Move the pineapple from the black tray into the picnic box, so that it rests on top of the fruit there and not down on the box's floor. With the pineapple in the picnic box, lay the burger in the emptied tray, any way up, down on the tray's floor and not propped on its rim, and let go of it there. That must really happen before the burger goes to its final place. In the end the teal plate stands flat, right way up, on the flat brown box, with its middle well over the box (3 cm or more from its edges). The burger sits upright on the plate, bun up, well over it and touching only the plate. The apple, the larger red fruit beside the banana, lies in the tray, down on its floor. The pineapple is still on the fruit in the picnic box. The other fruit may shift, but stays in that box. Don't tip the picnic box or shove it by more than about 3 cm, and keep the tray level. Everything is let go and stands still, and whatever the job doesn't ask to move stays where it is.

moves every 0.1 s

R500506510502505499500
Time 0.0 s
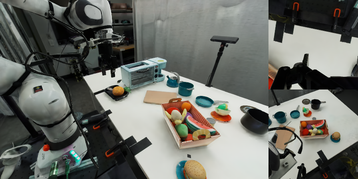C530 R460558386497598478429513569088e387470309

R499512521503510498500
R498524541505516498500
R497534557505519498500
R497542569505520498500
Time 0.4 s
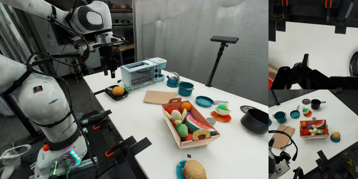C530 R459563396499599484439512579088e390468314

R498547576504520499500
R498547580504519500500
R499546583504519501500
R499545585505519502500
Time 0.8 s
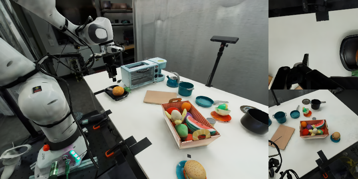C530 R458575414501599488452511587088e399463326

R499545585505519502500
R501547584505520501500
R502549582505520500500
R502550575505519500500
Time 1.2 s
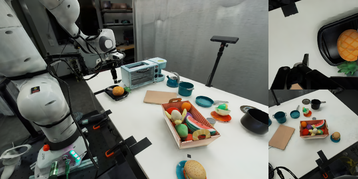C530 R456589436500600494470506595088e417463344

R501549568505518500500
R502541551505516501500
R501533538504513501500
R500519524503509500500
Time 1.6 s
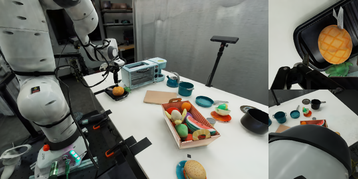C530 R456604451499600499486501599088e434469358

R501507515502505499500
R502499510501503498500
R503496507501502498500
R503496506
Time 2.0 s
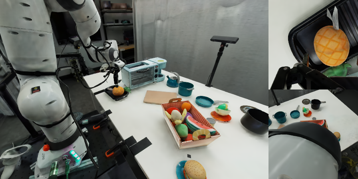C530 R455605453498600499488500599088e436470360

R503497505
R502498504
R501499503
hold
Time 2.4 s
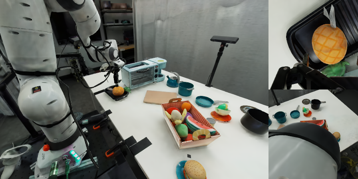C530 R456604454500600500490500599088e436470360

hold
hold
hold
R499509503500489500500
R497517506500478500500
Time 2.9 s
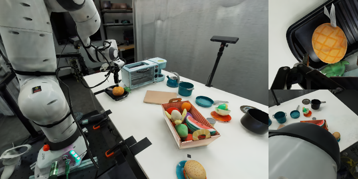C530 R456605455501600500486500599088e437470361

R496531507500473501500
R496542506500473502500
R497545505500481503500
R498544505500488503500
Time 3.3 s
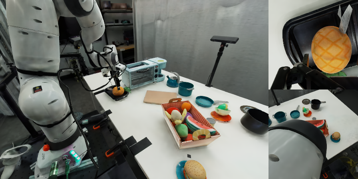C530 R456613455502600500466501594088e441473365

R499535505500493503500
R499526505500495502500
R500515505500497501500
R500507504
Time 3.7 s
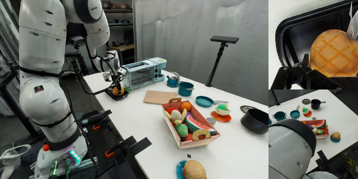C530 R455622455501600499462501592088e445478370

R499501502501498501460
R498499499501498501460
R498499498501498501460
R498499498501498501460
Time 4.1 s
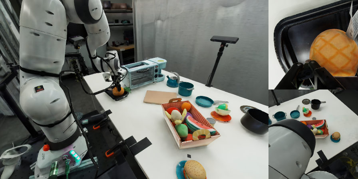C530 R455623456501600500462501592059e446478370

R498499498500498501460
R498499496500498501460
R498500496500498501460
R498500496500498501460
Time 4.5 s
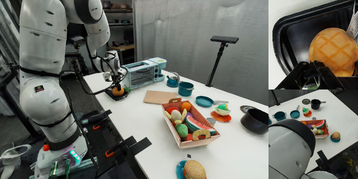C530 R455622456501600500461500592044e446478370

R498500496500498501460
R498500496500499501460
R498500496
R498500496
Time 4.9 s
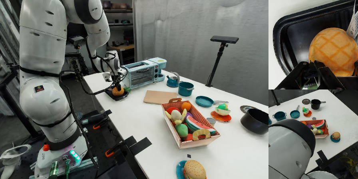C530 R455623456501600500460500592044e446478370

R498499496
R498499497
R498499497
R498498497
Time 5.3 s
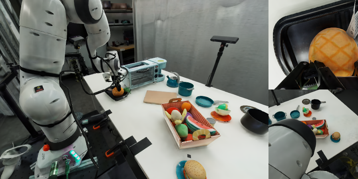C530 R455623456500600500460500592044e446478370

R499498498
R499499499
hold
hold
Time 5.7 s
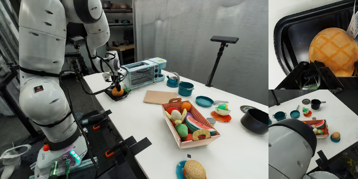C530 R455623455500600500460500592043e445478369

R500487501
R500475501
R508463492500498499490
R517455482499497498490
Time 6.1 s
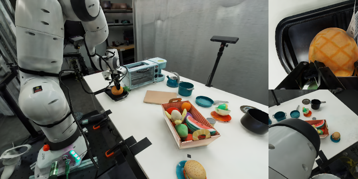C530 R455618455498600501460498592043e443475366

R533452463499496498490
R545452448499496497490
R553455438499496497490
R555458433499496497490
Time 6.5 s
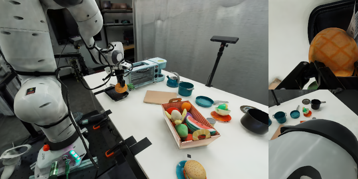C530 R465607444497600501457498590043e437469356

R553460433499496497490
R552461435499496497490
R552462436499496497490
R553462437500497498490
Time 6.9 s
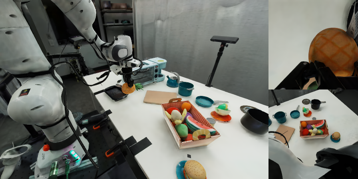C530 R484597421499600500453499588043e425463345

R553463438500497498490
R553463438500497499490
R553464439500497499490
R553465440500497500490
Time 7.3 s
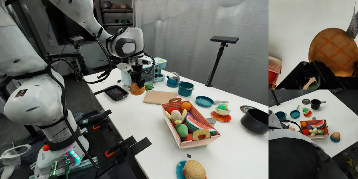C530 R500588401500600500450500587043e419462339

R554466440500497500490
R556465441500496500490
R559466441500496500490
R561467440499496500490
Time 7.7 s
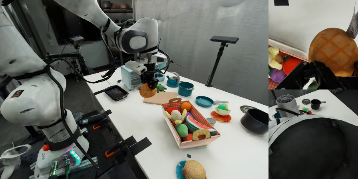C530 R515580382500600502448498585043e418462335

R563469437498496500490
R565472435497496500490
R567478434497496500490
R570485433497495501490
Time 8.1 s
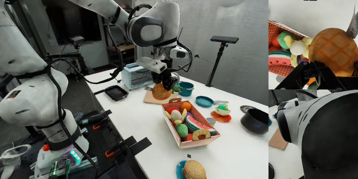C530 R530572363502600503445498583043e422462333

R572494432496495501490
R574502431496495502490
R568517438496495502490
R561529445495495503490
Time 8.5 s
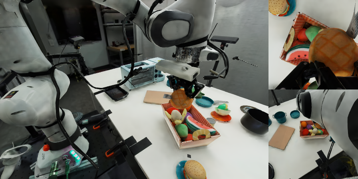C530 R547572344502600504441498581043e433463332

R546534463495496503490
R536533477496497502490
R527522488496498500490
R521510493496498499490
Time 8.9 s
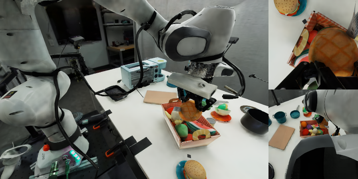C530 R553582338499600503439497579042e444466332

R518501494496499499490
R517497494496499499490
R516497494496499499490
R515498494496499499490
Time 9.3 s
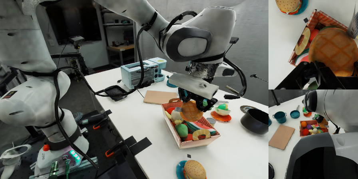C530 R554581338500600502439498579042e445467332

R513500494497499500490
R510502496
R506504498
R502503499
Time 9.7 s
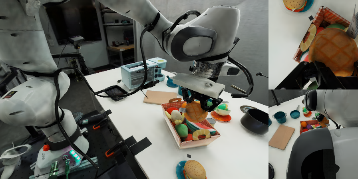C530 R557582337501600500438500578042e447468332

hold
R497498500
R497497500
R497497500
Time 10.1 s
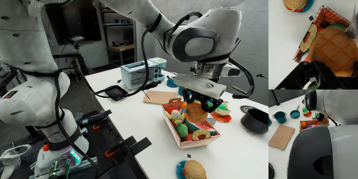C530 R558582337500600500438500578042e448468332

R497497500
R497498500
R497498500
R497498500
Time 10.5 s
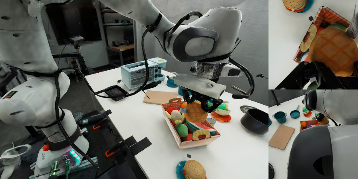C530 R558582337500600500438500579042e448468332

R498498500
R497498500
R497498500
R497499500
R498500500
R498501500
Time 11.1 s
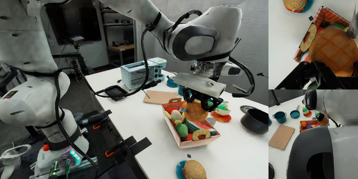C530 R557581337500600500438500579042e448468332

R498501500
R498501500
hold
hold
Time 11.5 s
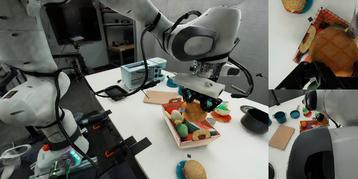C530 R557582337499600500438499579042e447468332

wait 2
R502510500
R503520499500499499490
R503533499
R505544499500498499490
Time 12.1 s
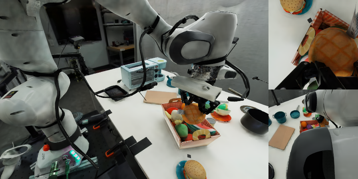C530 R555585337500600500438500579041e448468332

R507547499
R509546500
R510538500
R510531501
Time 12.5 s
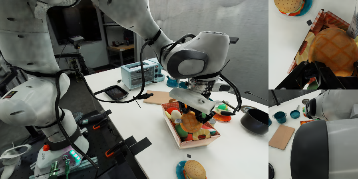C530 R555596336500600500439500579041e453470333

R509520501
R509513501
R508509501501498499540
R508507502501498499540
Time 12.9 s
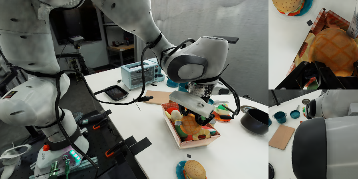C530 R555599336500600499439500579045e454471333

R508507502501498499540
R508507502501498500540
R507507501501498500528
R506506501501498500515
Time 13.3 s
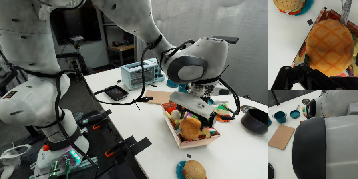C530 R556600336500600499438501578086e455471333

R506504502
R505502502
R503500502
R502499502
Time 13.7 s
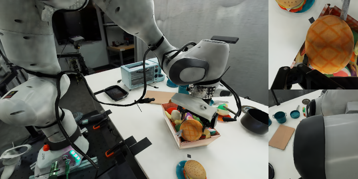C530 R558601336500600500437501577088e457472333

R500498501
R498499501
R498499500
R497499500
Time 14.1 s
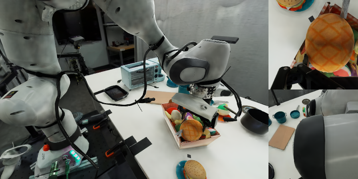C530 R558601337500600500437500578088e457472333

R497499500
R497499500
R497499500
R497499500
R497499499
R498499499
R498499499
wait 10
R499486500
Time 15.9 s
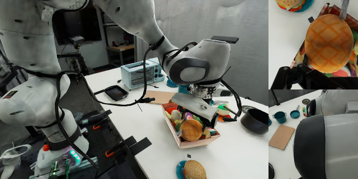C530 R558600337500600500437500578088e456472333

R499474500
R499457499
R500444498500498500500
R496451481499493499500
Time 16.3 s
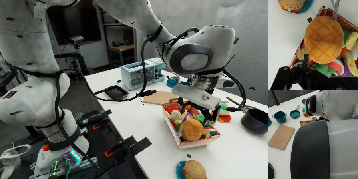C530 R556589337499600501436499577088e451469332

R492463465499489499500
R484488442499486500500
R477509425499484500500
R474532421499483500500
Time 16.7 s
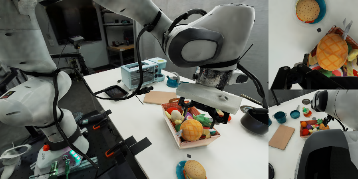C530 R552583321499600501425499566088e445467329

R475547424499483499500
R482559444499486499500
R490567461499489499500
R500562480498493499500
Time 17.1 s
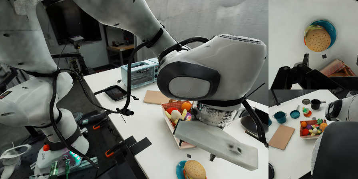C530 R544597303499600502416498554088e447467325

R507553490498495499500
R510535495498497499500
R511520496
R511510497
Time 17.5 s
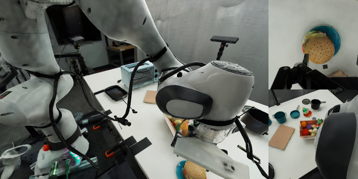C530 R543607302498600501414498551088e453470325

R512505498
R512504498
R512504498
R510505498
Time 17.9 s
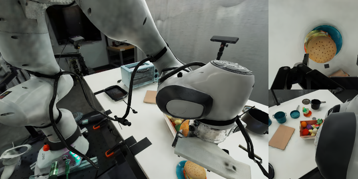C530 R544607301500600500414499551088e453470325

R508506499
R505506499
R503505498
R501502498
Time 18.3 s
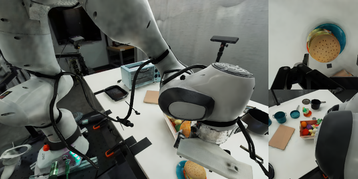C530 R546608301500600500414500551088e455471325

R500499498
R499498499
R498497500
R498498501
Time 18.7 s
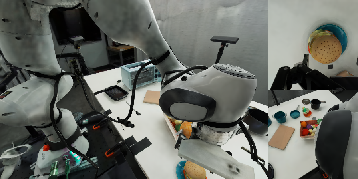C530 R546609301500600500414500551088e456472325

R498498501
R498498501
R498498501
R498498501
R498498501
R498498501
R498498501
R498498501
R498498501
R498498501
R498499501
R503510498
R508521496
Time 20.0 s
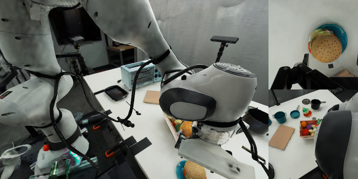C530 R546608301500600500414500551088e456472325

R508535496
R509548495
R510550494
R510546495
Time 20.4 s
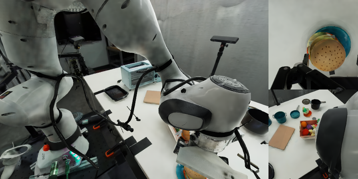C530 R546617300499600500414499552088e461475324

R511532497
R512520498
R511511499
R508506499
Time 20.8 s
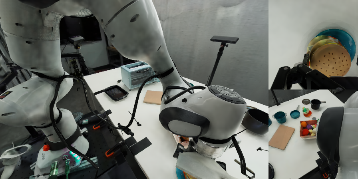C530 R546622300499600500414499551088e464477324

R507506499
R507506499
R507506499501500499460
R507506499501500499460
R506506499500500499460
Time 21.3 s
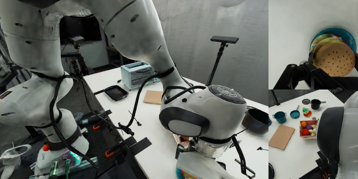C530 R547621300500600500414500551071e464477324

R505507498500500499460
R503508498500500500460
R502507499500500500460
R502507499500500500460
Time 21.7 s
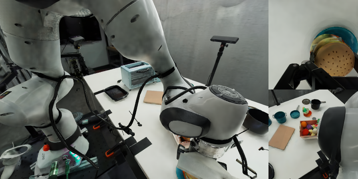C530 R547621300500600500414500552068e464477324

R501507499
R501507499
R501507499
R501507499
R501507499
R501507499
R501507499
R501507499
R501507499
R501507499
R501507499
R501507499
R501495499
R501482499
R500457500
R498433501
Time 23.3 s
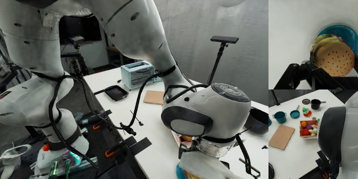C530 R549618300501600501414501551068e462476324

R491411507
R484397511
R473396521
R466402531498502502490
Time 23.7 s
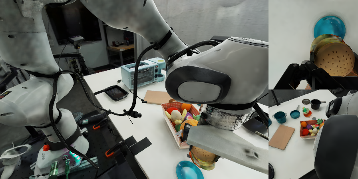C530 R550592304502600503413500550068e448468325

R456419547497502502490
R448435559497502502490
R441458569497502502490
R437475573497502502490
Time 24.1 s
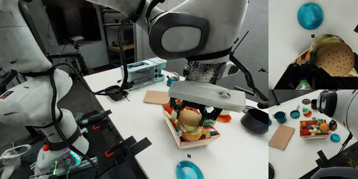C530 R540574322501600504413499549068e430463329

R435492572496503501490
R434503571496503501490
R436511569496503501490
R439516568497503499490
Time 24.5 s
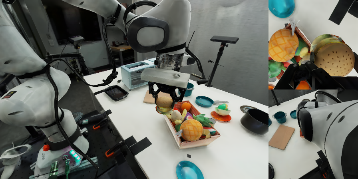C530 R526574343499600502413498549068e417462331

R442518568498503498490
R443519569499503498490
R444518570499503498490
R445517570499504498490
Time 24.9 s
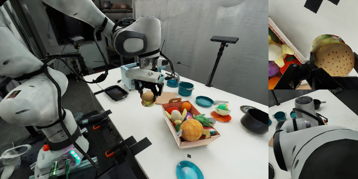C530 R509583368498600501413498549068e411462333

R446517569499504498490
R447517568499504498490
R448518567500503498490
R450519568500503498490
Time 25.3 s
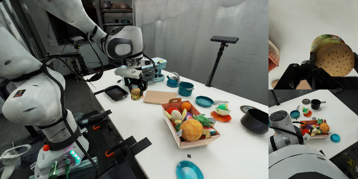C530 R494588391500600500413500549068e409462335

R451522569500503499490
R452524570500504500490
R453526572500504501490
R455526574500504502490
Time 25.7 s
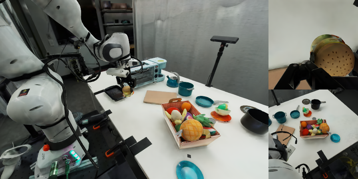C530 R479595411501600501413501549068e412462339

R457527576499503502490
R459528576499503501490
R462530573
R463532569
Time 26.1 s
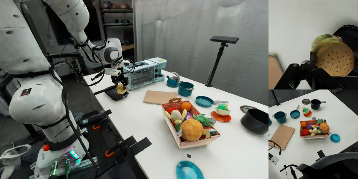C530 R465602433501600501413500550068e424464348

R468532560
R472532554
R481534540
R489535528
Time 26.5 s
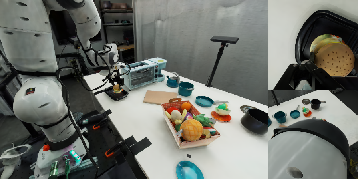C530 R456609447499600502413498550068e437469358

R497533514
R502530505498502498490
R503523501498501497490
R504517500498501497490
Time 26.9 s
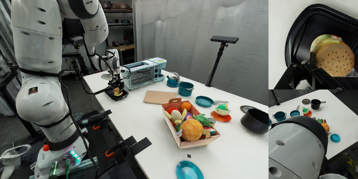C530 R454619451497600501414496550068e445475365

R503510500499501496490
R503505499499502496490
R503502499499502496521
R503502498498501496521
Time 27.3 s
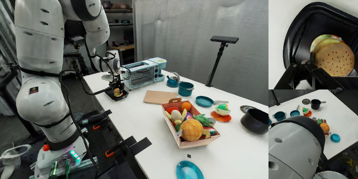C530 R454621452496600501414496551068e446476366

R503502498498501496521
R503502497498501496516
R502501497498501497500
R501501497
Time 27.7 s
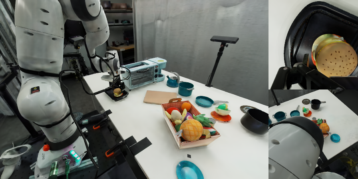C530 R455621451499600501414499551088e446476366

R501500498
R502499498
R501499498
R501499498
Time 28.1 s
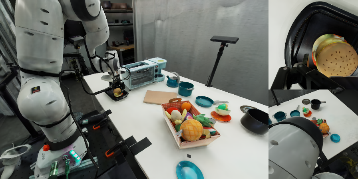C530 R455621451500600500414500551088e445476367

R500499498
hold
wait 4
R500486500
R500473500
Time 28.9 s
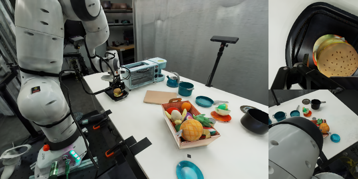C530 R455621451500600499414500551088e445476366

R503460494501501501500
R506450486502501502500
R519451463504500504500
R530456441504499504500
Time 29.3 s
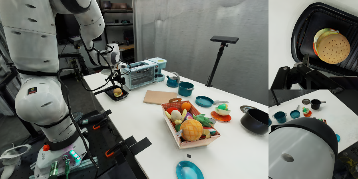C530 R458609450496600502415495553088e439471359

R540464421504499504500
R545470411504500503500
R545473409504500502500
R545474411504500501500
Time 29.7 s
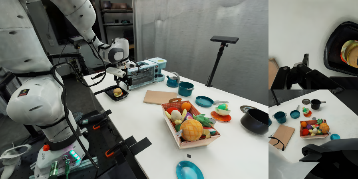C530 R472600428490599505416489553088e426464347

R544475413504500501500
R543476416504501502500
R542477417505501503460
R542478419505501503460
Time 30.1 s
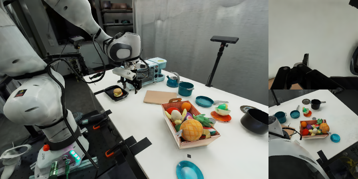C530 R485594406488599506417487554088e417462340

R541480421506500503460
R541481422506500503460
R541481422506499503462
R543481422505499503472
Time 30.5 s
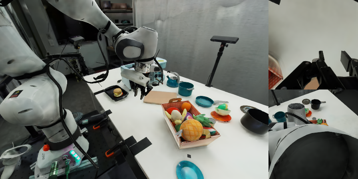C530 R501588379483598510419480555030e416462335

R546481423504499503483
R548482424504499503500
R550487425504499504500
R552493424505498505500
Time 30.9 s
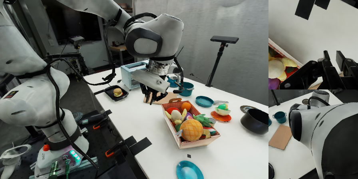C530 R514581356481597513421477556020e421462332

R554501424505498506500
R556506423505498506500
R557512422505498506500
R557516422505498506500
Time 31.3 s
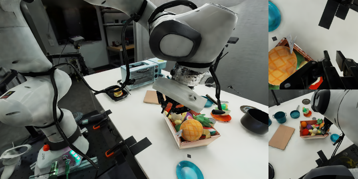C530 R526579336478596517422472556020e433463330

R556523423505498506500
R556529423505498506500
R554541427505498506500
R552551431505498505500
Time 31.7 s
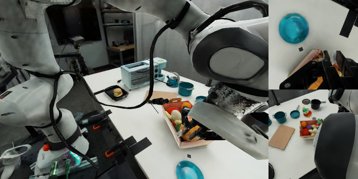C530 R542586310472594519425466557020e455472324

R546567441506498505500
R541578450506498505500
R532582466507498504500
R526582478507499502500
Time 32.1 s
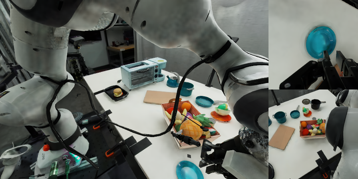C530 R551607296466592520427460556020e474487318

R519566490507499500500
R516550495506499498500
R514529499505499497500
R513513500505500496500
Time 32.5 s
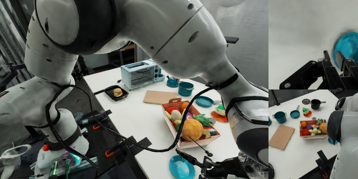C530 R552621293462590521429457555020e483497316

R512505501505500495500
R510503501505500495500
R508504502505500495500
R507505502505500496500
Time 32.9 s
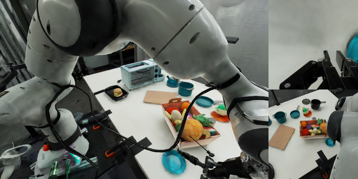C530 R554621294463590522428458555020e483498315

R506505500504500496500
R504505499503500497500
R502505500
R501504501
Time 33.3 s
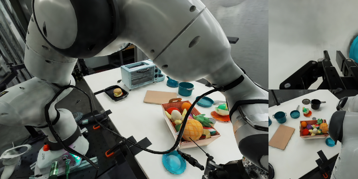C530 R555622293466591525427458553020e483498314

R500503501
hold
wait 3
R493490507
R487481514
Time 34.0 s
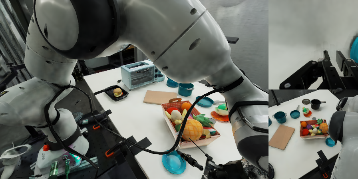C530 R555623294466591525427458553020e482498314

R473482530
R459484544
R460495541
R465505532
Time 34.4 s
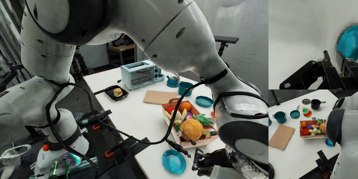C530 R549621303466591526425458551020e479492317

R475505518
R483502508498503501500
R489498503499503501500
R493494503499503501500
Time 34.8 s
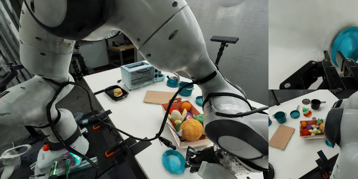C530 R545624306466590525425457551020e478490319

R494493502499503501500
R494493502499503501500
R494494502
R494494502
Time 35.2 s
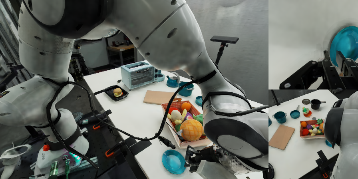C530 R545623306466590525426457553020e477490319

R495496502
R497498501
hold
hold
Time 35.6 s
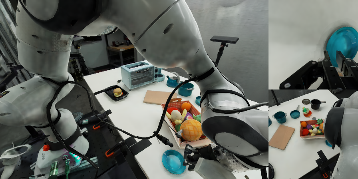C530 R543622306466590526427457553020e476488319

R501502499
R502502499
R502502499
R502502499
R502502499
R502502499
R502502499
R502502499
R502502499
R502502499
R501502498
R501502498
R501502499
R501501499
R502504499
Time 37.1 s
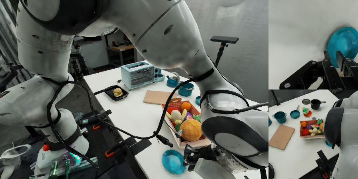C530 R543622306466590525427457553020e476489319

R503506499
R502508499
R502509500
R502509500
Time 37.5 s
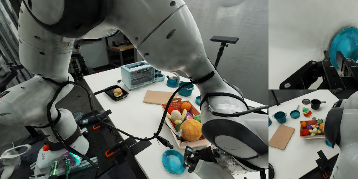C530 R544625306466590525427457554020e477490319

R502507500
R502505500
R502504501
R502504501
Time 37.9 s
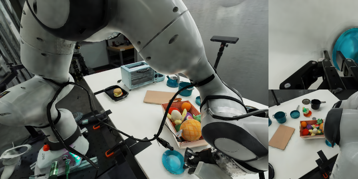C530 R544627306465590525427457554020e478491319

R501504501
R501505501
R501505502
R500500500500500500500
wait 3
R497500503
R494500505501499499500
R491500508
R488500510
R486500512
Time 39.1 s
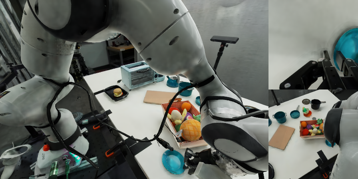C530 R544627306465591525427458554020e479491319

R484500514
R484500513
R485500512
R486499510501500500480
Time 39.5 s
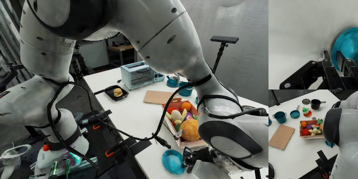C530 R543627307466591524426458553020e478490320

R487499509501500500480
R488499508501500500480
R492497505501500500492
R495498503501500500493
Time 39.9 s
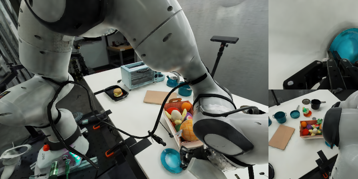C530 R541627308466591524427458553007e477489320

R498499502501500500493
hold
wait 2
R499490493
R496480485
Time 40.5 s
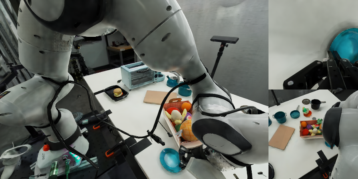C530 R540627309465591524427458553007e476488320

R495464481
R494448479
R493431483501501500494
R493419488501501501494
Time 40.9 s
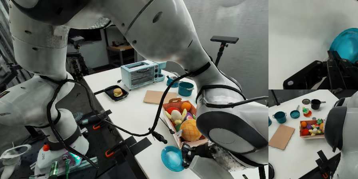C530 R540618306467591526427458554007e472484319

R493410496500503501494
R493405501500506502494
R494405510499509502494
R494407517499512503494
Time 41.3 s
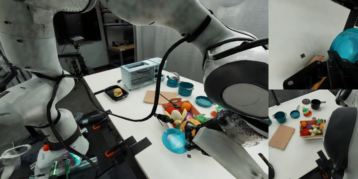C530 R539589308470590531430457558007e459474321

R496418533499516503494
R499429550501520503494
R500454568502523503494
R498477579502524503494
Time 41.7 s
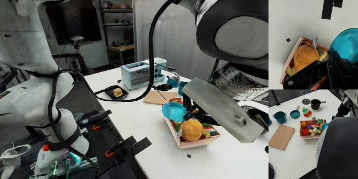C530 R540570324476589538443455569006e447468325

R496501583502525504494
R497516582501525503494
R497524580501525502494
R498525579501526502494
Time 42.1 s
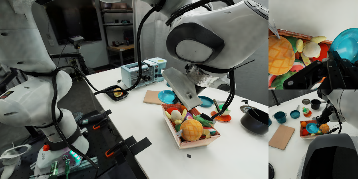C530 R539575351484587546463452579006e442466329

R498523578502526501494
R499521578502526501494
R500520578502525501494
R501519579502525501494
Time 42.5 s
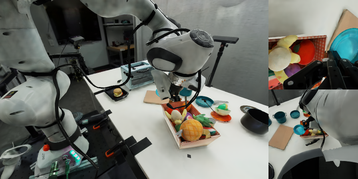C530 R538585376496586551486449585006e440465334

R503519580502525501494
R504521581502524501494
R507527581503524502494
R509533582503524502494
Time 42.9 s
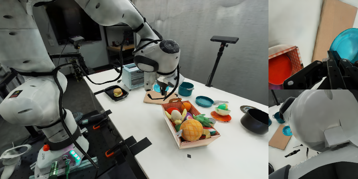C530 R536592399509585552507447585006e441466340

R512541577503523502494
R514545572504522502494
R517547562504520502494
R520549553505518502494
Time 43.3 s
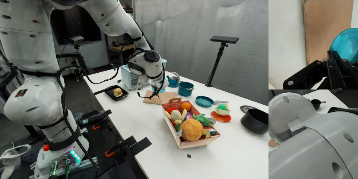C530 R533603415519585550526447581006e449471348

R522546538504513501494
R523544527504509500494
R524535520504505499494
R523527517503502498494
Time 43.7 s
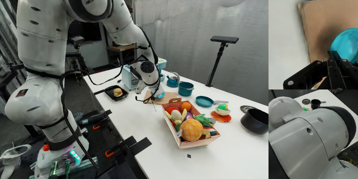C530 R533618421523585548537447576006e461479355

R522518516503500498494
R521512515503500498494
R520505514503500497494
R520501513503499497494
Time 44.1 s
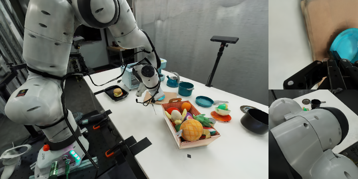C530 R534623422523585548538447576006e465483357

R519499513503499497514
R519498513503499497514
R518498512503499497514
R518498512503499498506
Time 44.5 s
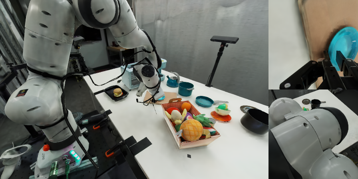C530 R535622423524584548537446576020e465483357

R515501510
R512502508
R507501505
R504500503
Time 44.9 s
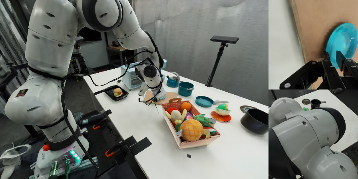C530 R539622425525583550537444574020e467485357

hold
hold
R498500499
R497500499
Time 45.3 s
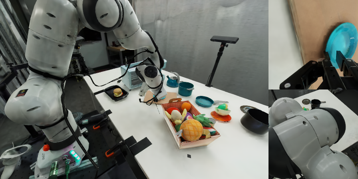C530 R539622426525583550536444575020e467485357

R497500499
R497500499
R497500499
R497500499
R497500499
R497500499
R497500499
R497500499
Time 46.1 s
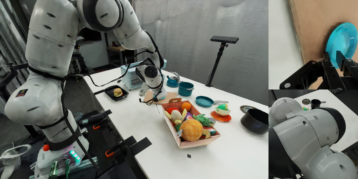C530 R539622426525583550536444575020e467485357

R497500499
R497500499
R497500499
R493495492
R489491484
R483480485497500501500
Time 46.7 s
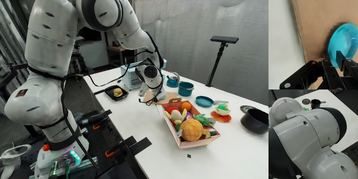C530 R538622424524583550537445575020e466484357

R479469489495500502500
R465463503492500503500
R466463511493501502500
R459463517492501501500
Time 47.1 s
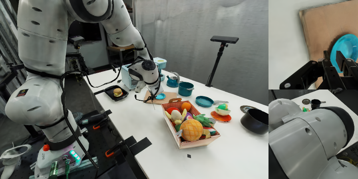C530 R530618423518587545539452578020e460479355

R464468515492501499500
R458471517491501499540
R466475513493502499540
R459475518493502499540
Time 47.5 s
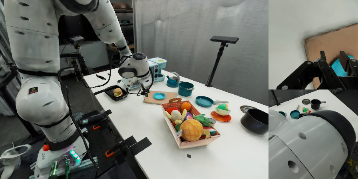C530 R515614428515593535540462583038e447473358

R467476515495501499540
R457476521495501500540
R466477518497500500531
R455475524496501502519
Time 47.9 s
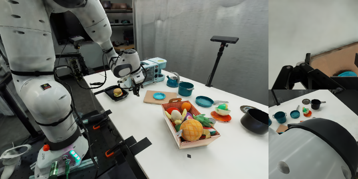C530 R501612433513595527541470586085e439470359

R467477520498500501506
R454476526496501502500
R442476532494500503500
R429476538492500504500
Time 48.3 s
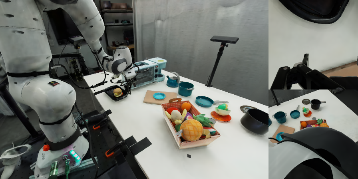C530 R485610437509598518543480588088e432468358

R420476544491500505500
R425479546491500505500
R432484546490500505500
R453492540492500505500
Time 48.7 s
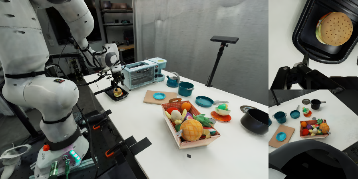C530 R462608444503600506544493590088e427467358

R471500535493500504500
R490503529496500502500
R499503526
R502500524
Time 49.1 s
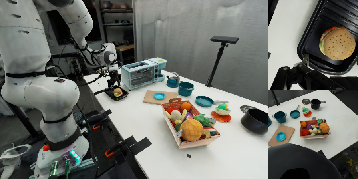C530 R454609447501600497544502590088e426469362

R501496523
R501493523503500500500
R501491522503500500500
R500493520
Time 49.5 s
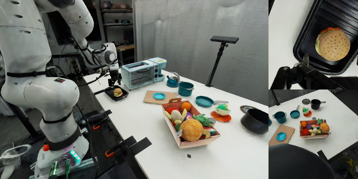C530 R455608450501600499544501590088e426469363

R498496514
R498500507
R499502502
R500502499
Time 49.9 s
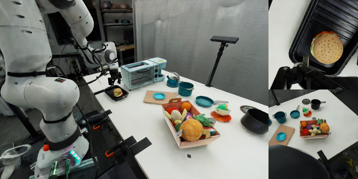C530 R454608453501600499544500590088e426470364

R501500498
R502499499
R501498499
hold
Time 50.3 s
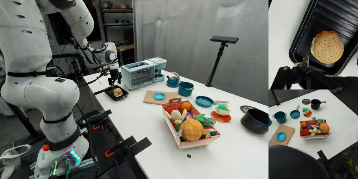C530 R454608452501600499544500590088e426470365

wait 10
R500511501
R500523501
R501536501
R501548501
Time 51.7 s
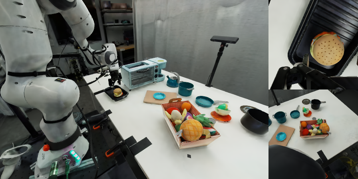C530 R454611453501600500544500590088e426471366

R501548501
R501544502
R500531502
R500519504
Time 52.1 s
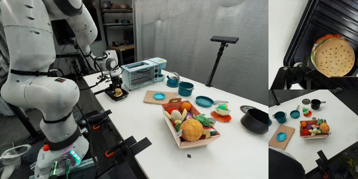C530 R454621452501600499544500590088e427474373

R499510503
R498505502
R498505502
R498505502
R498505502501499501460
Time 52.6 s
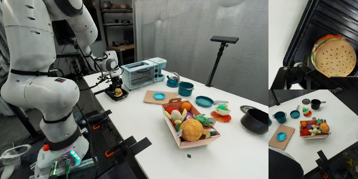C530 R454622452501600499544500590088e427475373

R498505502501499501460
R498505502500500501460
R499506500500500501460
R500506499500500501460
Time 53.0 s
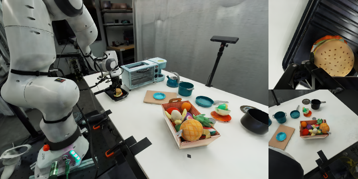C530 R454621452501600500543500590069e427475373

R500506499500500500460
R500506499499500500460
R500506499
R500506499
R500506499
R500506499
R500506499
R500506499
R500506499
R500506499
R500506499
R500506499
R500506499
R500506499
R500493499
R500480499
R513469496
R525459493
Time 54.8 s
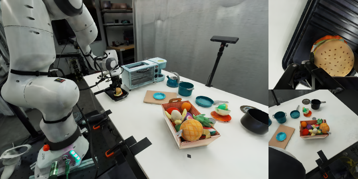C530 R455619453500600501544499590069e428474372

R551458485
R573461479
R588470474
R594477473
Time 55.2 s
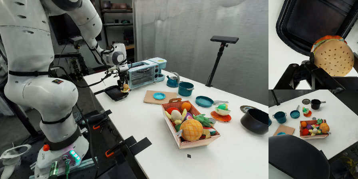C530 R473610448500600500542500591069e431472366

R594484476
R602485481
R609487485501503499490
R613490488501503498490
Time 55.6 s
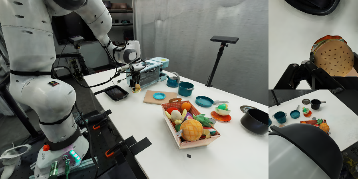C530 R499606439499600500543500590069e438473365

R608495492
R597501492
R581508492
R572512493497500501490
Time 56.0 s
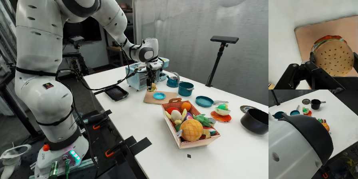C530 R528605436501600502544497590069e448479368

R555519495497500501490
R543524497497500501490
R526526499
R514526501
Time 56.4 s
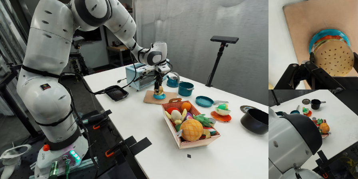C530 R539612434501600501544499590069e456486373

R508520502
R506515503
R507508503
R507503503
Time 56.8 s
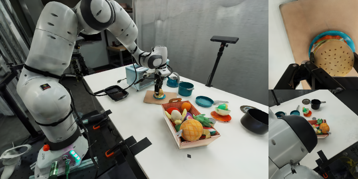C530 R539617434500600499544500590069e457489375

R507500503500500500520
R506499502500500500520
R506500502500500500520
R505500501500500500515
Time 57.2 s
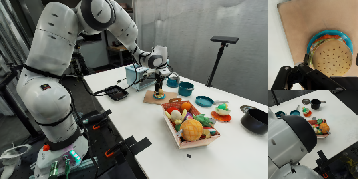C530 R540617435500600500544500590087e458489375

R504501500
R502501499
hold
hold
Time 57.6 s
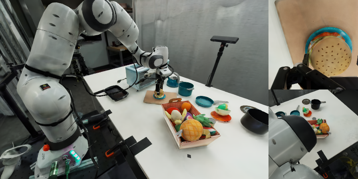C530 R541618435501600500544500590088e458490376

R497499500
R497499500
R498499500
hold
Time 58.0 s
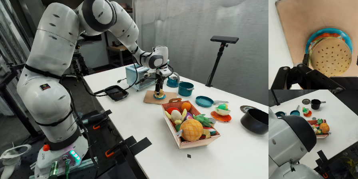C530 R541618435500600500544500590088e458490375

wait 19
R499486498
R498474498
R497453498500501500500
R496436498500502500500
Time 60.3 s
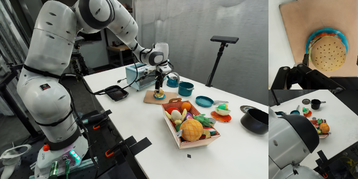C530 R540610436499600501544500590088e456487373

R487424506499505499500
R479419514498508498500
R467426526497511498500
R458435536496512497500
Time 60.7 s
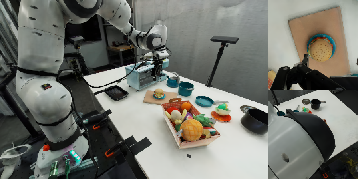C530 R533586441497600503550499587088e449478367

R452448543496513497480
R450457547496513496480
R449465550496514496480
R449469552496514496495
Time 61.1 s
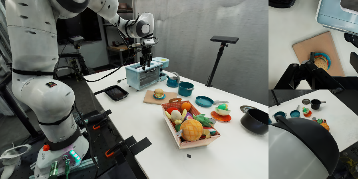C530 R514571456497600503560500580068e441474366

R448472554496514497500
R449474555497514497500
R453480553497515496500
R458487551497516496500
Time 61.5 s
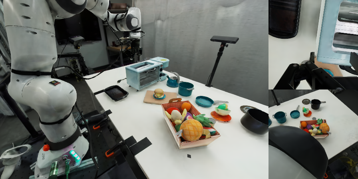C530 R494561472496600503570501572068e436474369

R472500540496514495500
R486512531496512495500
R501516519496509495500
R509515512497506496500
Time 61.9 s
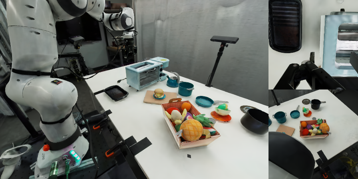C530 R485561479496600502576502565068e434476372

R512511508497504496500
R512507506498503495500
R511505506498503495500
R511505505498503496500
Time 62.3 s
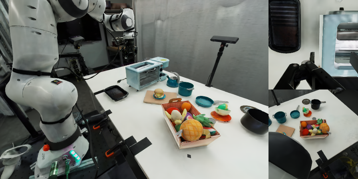C530 R486562480497600501577501563068e434476373

R509506505498502496500
R506506505499501497500
R504504503
R501501502
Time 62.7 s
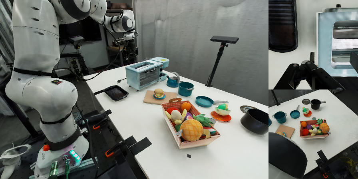C530 R489564481500600499578500562068e435478375

hold
R499498500
R499498500
hold
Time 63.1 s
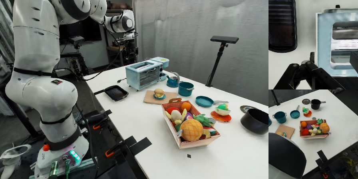C530 R488564482500600499578500562068e435478376

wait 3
R499499498
R499499498
R498500498
R498500498
R498500498
R498500497
R499500497
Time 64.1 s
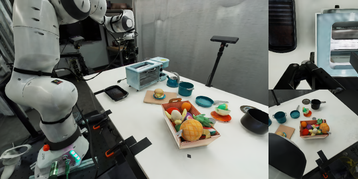C530 R489563482501600500578500562068e435478375

R499500498
hold
hold
hold
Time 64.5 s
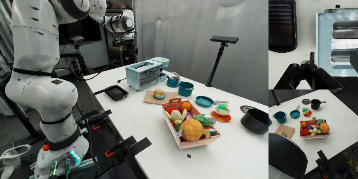C530 R488563481501600500578500562068e435478375

hold
hold
R504506492
R508512484
R510524479
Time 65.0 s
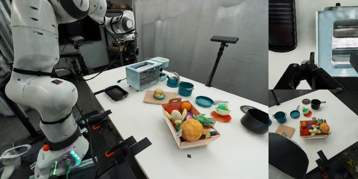C530 R489565480501600500579499562068e435477374

R510533477
R507533482
R505530487500497501500
R503518493500497501500
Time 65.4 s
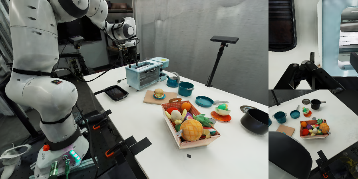C530 R491575475501600499580499561068e435477373

R503508497500497501500
R503501499500497501500
R503499501501497501500
R503499501501497501500
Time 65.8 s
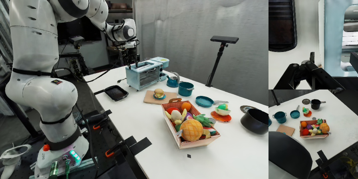C530 R491577474501600499580500561068e435477373

R503499501501497501500
R503499500
hold
R499499502
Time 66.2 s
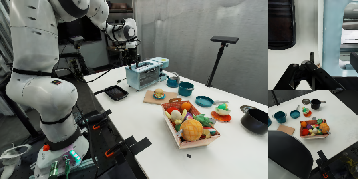C530 R493577473501600499578500563068e435476373

R498499503
R497499503
R498500502
hold
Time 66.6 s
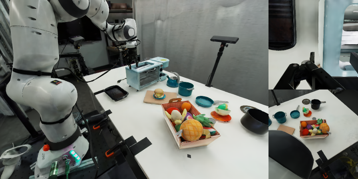C530 R492576474501600500578500563068e435476373

hold
R500503501
R500506501
R500508501
R500511501
R500514501
R500515501
R500516501
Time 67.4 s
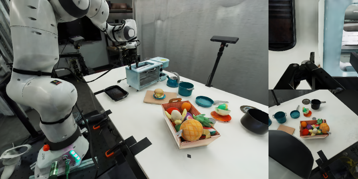C530 R492578474500600500578499563068e436477373

R500517501
R500517502
R500517502
R500514502
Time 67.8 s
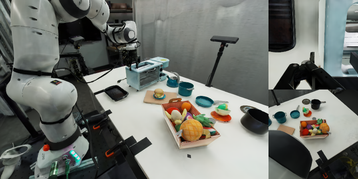C530 R492580474500600500578499563068e436477373

R500511502
R501509501
R501508501
R501508501
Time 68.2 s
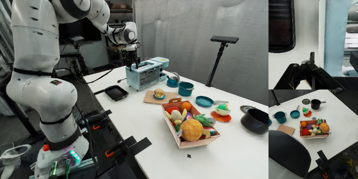C530 R492581474500600500578500563068e436477374

R500506501
R500503501
hold
hold
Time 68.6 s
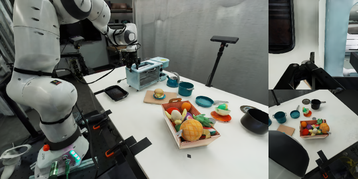C530 R492583474500600500578500563068e436478375

R500498500
R500498500
R500498500
R500498500
R500498500
R500498500
R500498500
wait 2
R499498499499500500460
R498498497499500500460
R498498497499500500460
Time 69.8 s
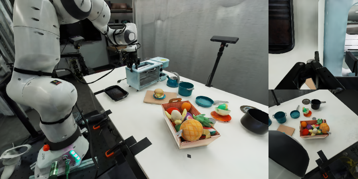C530 R492583474500600500578500563045e436478375

R498499497499500500460
R498499497499500500463
R499499498500500500466
R499499498500500500466
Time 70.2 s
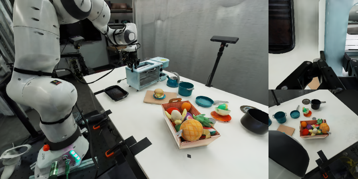C530 R492583474500600500578500563034e436478375

R499499498500500500466
R499499498
R499499498
R499499498
R499499498
R499499498
R499499498
R499499498
R499499498
R495499499
R491499501500502500490
R486499503500503500490
R481499505500505500490
R476499507500506500490
R471499510499508500490
R467499511499508500490
R466499511499508500490
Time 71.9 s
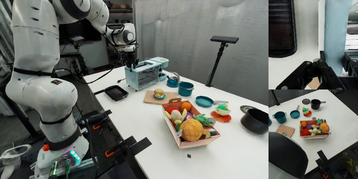C530 R488583476501600500580499559034e435478375

R466499511499508500490
R468499510499508501490
R472499508499506501490
R473499507499506501490
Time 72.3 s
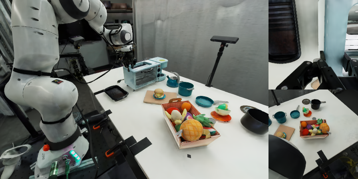C530 R484583478501600500583499556034e433478375

R474499507499506501490
R474499507499506501490
R474499507499506501490
R474499507499505501490
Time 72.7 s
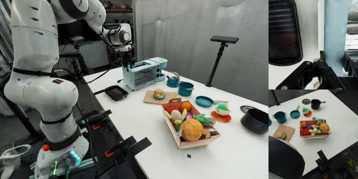C530 R482583479501600500584499554034e433477375

R474499507499505501490
R475499507500505501490
R477499506500504501490
R479499505500504501490
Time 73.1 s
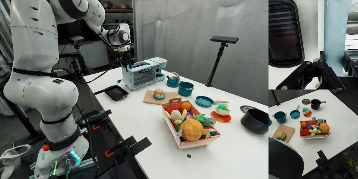C530 R480582479501600500585499552034e432477375

R480499505499503501490
R481499504499503501490
R481499504499503501490
R481499504499503501490
R481499504499503501490
R481499504499503501490
R476499506499505501490
R472499507499506501490
R468499509499507501490
R467499509499507501490
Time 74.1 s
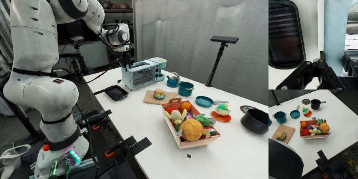C530 R479582480501600500586499551034e432477376

R500500500500500500490
hold
hold
hold
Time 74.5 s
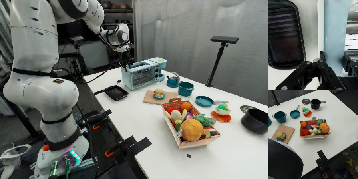C530 R478582480501600500586499551034e432477376

R501500500500500500538
R501500500500500500538
R501500500500500500538
R501501500500500500531
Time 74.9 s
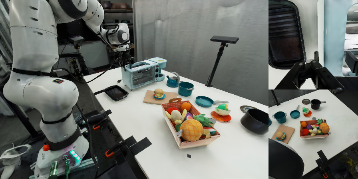C530 R478582480502600501586498551060e432477375

R501503500500500500518
R501504500499500500506
R501504501
R501503502
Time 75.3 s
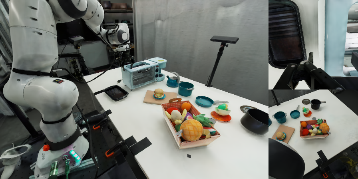C530 R478582479501600500586499551072e432477375

R501503502
R501503502
R501503502
R501503502
R501502502
R501501502
R502500503
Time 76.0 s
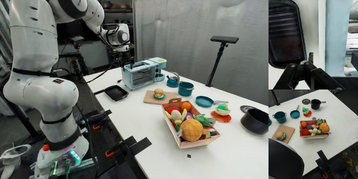C530 R478583479501600500586499551072e432477375

R502499503
R502499503
R501499503
hold
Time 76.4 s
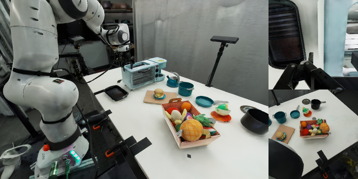C530 R478582480501600500586499551072e432477376

hold
hold
hold
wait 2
R500487498
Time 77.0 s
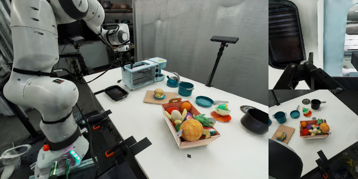C530 R478582480501600500586499551072e432477376

R499475497
R499460496500498500500
R499449493501496500500
R507454479501483500500
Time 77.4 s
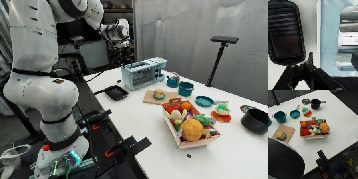C530 R479574480501600499584499554072e432476374

R515464465501470500500
R528482445500461500500
R536497429500458500500
R539508419500458501500
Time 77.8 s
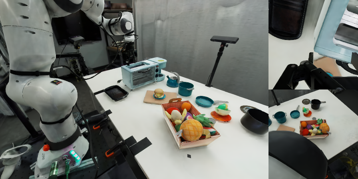C530 R490568468501600498559501581072e433472366

R538512417501459500500
R537514418502461500516
R536515419503463499516
R536517420503465499516
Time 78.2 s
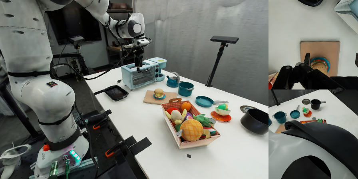C530 R506572445500600498522502598086e435469357

R536517420503466499505
R536518421503466499500
R536518422503466499500
R536519424503466499500
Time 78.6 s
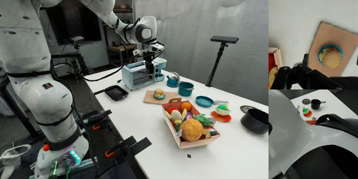C530 R521578422500600498486502599088e437467351

R536520426503466499500
R536521428503465500500
R536522430503465500500
R537525432504463500500
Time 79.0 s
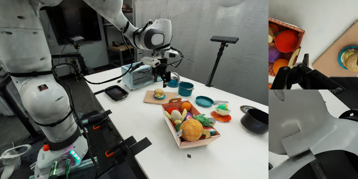C530 R535584399500600497451502587088e441467347

R539530435504462500500
R538534441503461500500
R536536447503461500500
R527532464503466499500
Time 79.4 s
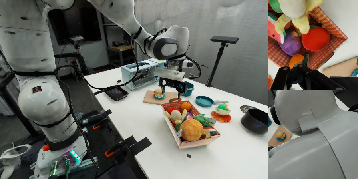C530 R546592379499600498420500560088e447470347

R520527478503471499500
R512517493502482499500
R506509503503490499500
R503503508503496498500
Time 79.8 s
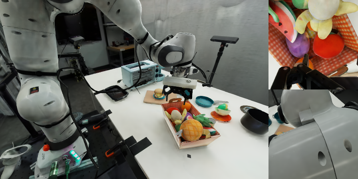C530 R550598374499600497409500542088e452472348

R502501507504499498500
R501500505503500498500
R501501504503500498500
R500501502
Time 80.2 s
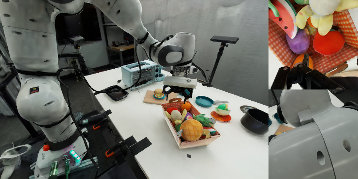C530 R551597376500600498409500541088e452472348

R498502501
R497502500
R496502499
R497500499
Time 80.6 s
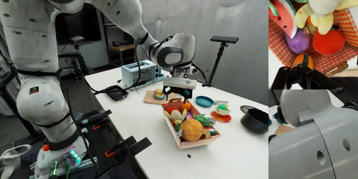C530 R551598376500600500409500542088e452472348

R498499499
R498498500
R499498500
R499498500
R499498500
R499498500
R499498500
R498498500
R498498501
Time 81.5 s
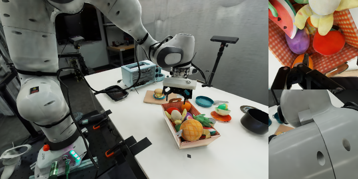C530 R551598376500600500409501541088e452472348

R498498500
hold
hold
hold
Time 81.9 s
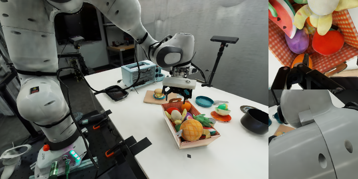C530 R550598376501600500409501541088e451472348

R501510500
R502520500
R502533500
R504545500
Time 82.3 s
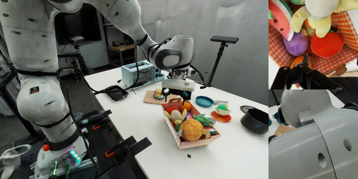C530 R549601375501600501409500542088e452472349

R505550501
R507550502
R508542503
R508534503
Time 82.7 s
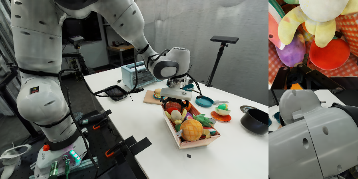C530 R549612375501600500409501542088e457476352

R508522502
R508514502
R507508502
R505506501
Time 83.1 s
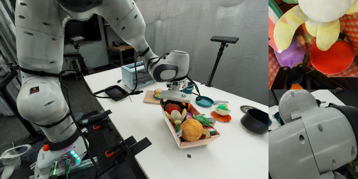C530 R549615375501600499409501542088e458477354

R504506502
R504506502
R504506502501500501460
R504506502501500501460
R504506502501500501460
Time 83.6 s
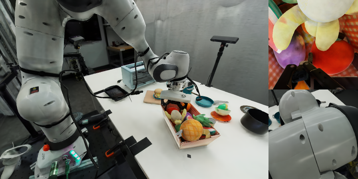C530 R549615375501600500409501542073e458477353

R505506501501500501460
R504506501500500501460
R504506501500500501460
R504506501500500501460
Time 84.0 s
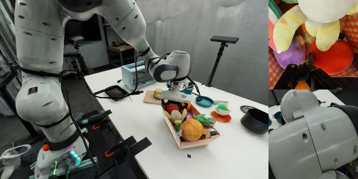C530 R549615375501600501409500542073e459477353

R504506501
R503506501
R503506501
R503506501
R503506501
R503506501
R503506501
R503506501
R503506501
R503506501
R503506501
R503506501
R503496503
R504486506
R504474508
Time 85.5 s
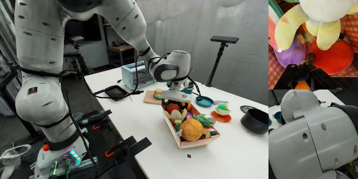C530 R550614376501600501409500542073e458477352

R502463509
R500454507
R497449504
R494441503
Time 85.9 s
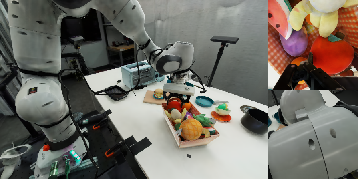C530 R551604378500600503408499540072e455474350

R491435502497502501490
R480428509496502500490
R470423517496502500490
R454433530496502500490
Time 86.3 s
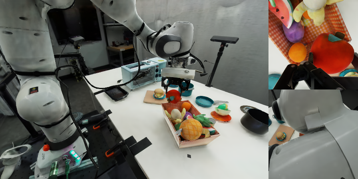C530 R549587381500600503408499540072e447469345

R441446540497503500490
R431468546497503500490
R426485547497502500490
R425500546496502500490
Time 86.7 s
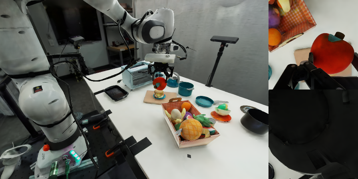C530 R529574399499600504408498540072e434464340

R427508544496502499490
R430514544496503499490
R433517544497503497490
R436520545497503497490
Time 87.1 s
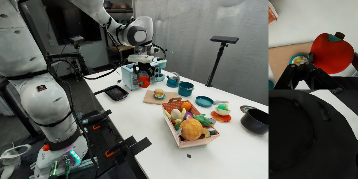C530 R507579415497600502408497540072e429463340

R437522545498503497490
R438523545498502497490
R439525546498502497490
R440528548498503497490
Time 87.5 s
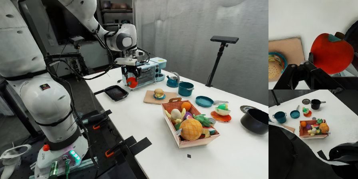C530 R486585430498600502408497539072e427463343

R442532550498503497490
R443535552498503498490
R445537552498502498490
R449536551498502498490
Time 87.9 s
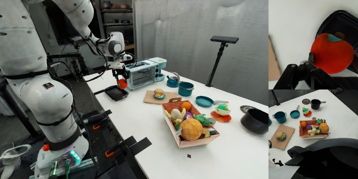C530 R468593442498600502408497540072e427465350

R454534551498502497490
R461533547499502497490
R466532543499502497490
R477533533499502498490
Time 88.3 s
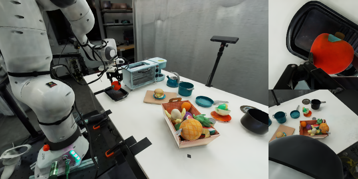C530 R451604455498600501408498540072e429469361

R486534525499502498490
R496532517499502498490
R501528511499502497490
R503523508499502497490
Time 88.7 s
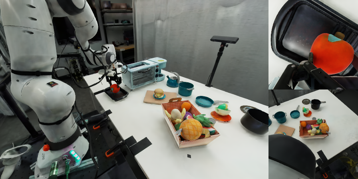C530 R448612459497600501408497540072e431473368

R503518507499502497490
R504511506499502497490
R504507506499502497490
R504504506500502496516
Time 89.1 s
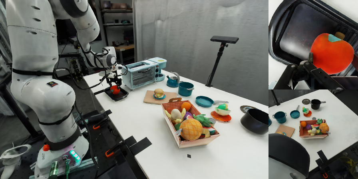C530 R448615459497600500408497540072e433474371

R504503506500502496517
R504503505499502496517
R504503504499502497514
R502503504499502498500
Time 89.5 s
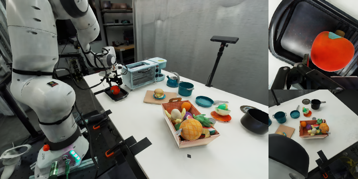C530 R448615460499600501409499541088e432475371

R502503503
R501502502
hold
hold
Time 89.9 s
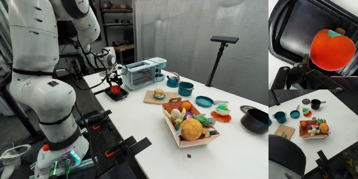C530 R449616461500600500409500542088e433475372

R500499498
R500498498
R500499498
R500499498
R500499498
R500499498
R500498498
R500498498
R500498499
R500498499
R500498499
R500498499
R500498499
R500498499
R500498499
R500498499
hold
R500488499
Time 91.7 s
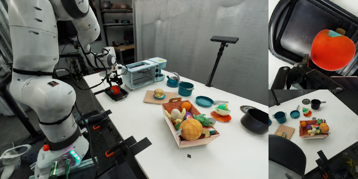C530 R449616461500600500409500542088e432475372

R500478499
R500460499
R499444500
R497437500
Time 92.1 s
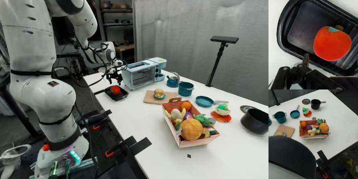C530 R450605461502600499409502542088e430472367

R495436500
R494450500
R494464500501499503500
R495483501501498503500
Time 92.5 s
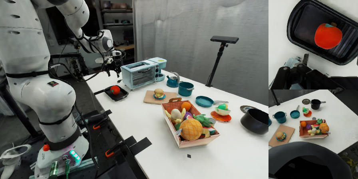C530 R450589460503600499410503543088e426467358

R496496502501498503500
R496503503501498504500
R496505503501498504500
R495505503501498504500
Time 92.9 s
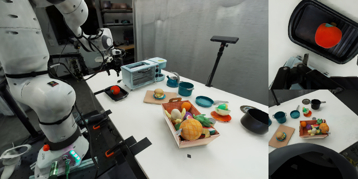C530 R450587460503600500410503543088e425467356

R495505503501498504500
R496505503501499503500
R498505503
R499505503
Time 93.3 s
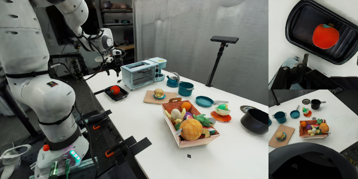C530 R449587460500600500409500542088e425467356

R499504503
R500503503
R501501504
R501500503
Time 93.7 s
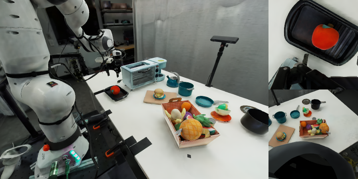C530 R449589460500600500409500542088e426467357

R501499502
hold
hold
hold
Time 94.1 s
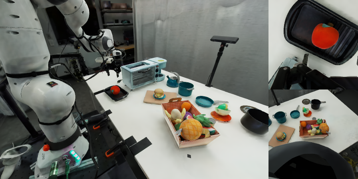C530 R449589461500600500409500542088e426467357

hold
hold
hold
hold
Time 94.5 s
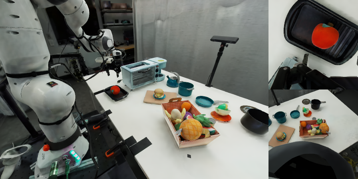C530 R449589461500600501409500542088e426467357

hold
hold
hold
hold
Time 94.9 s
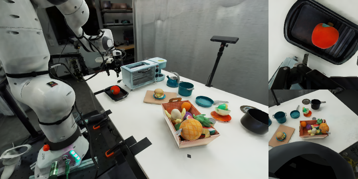C530 R449589461500600501409500542088e426467357

hold
hold
hold
hold
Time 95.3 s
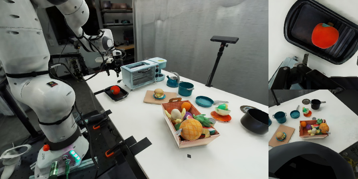C530 R449588461500600501409500542088e426467357

done
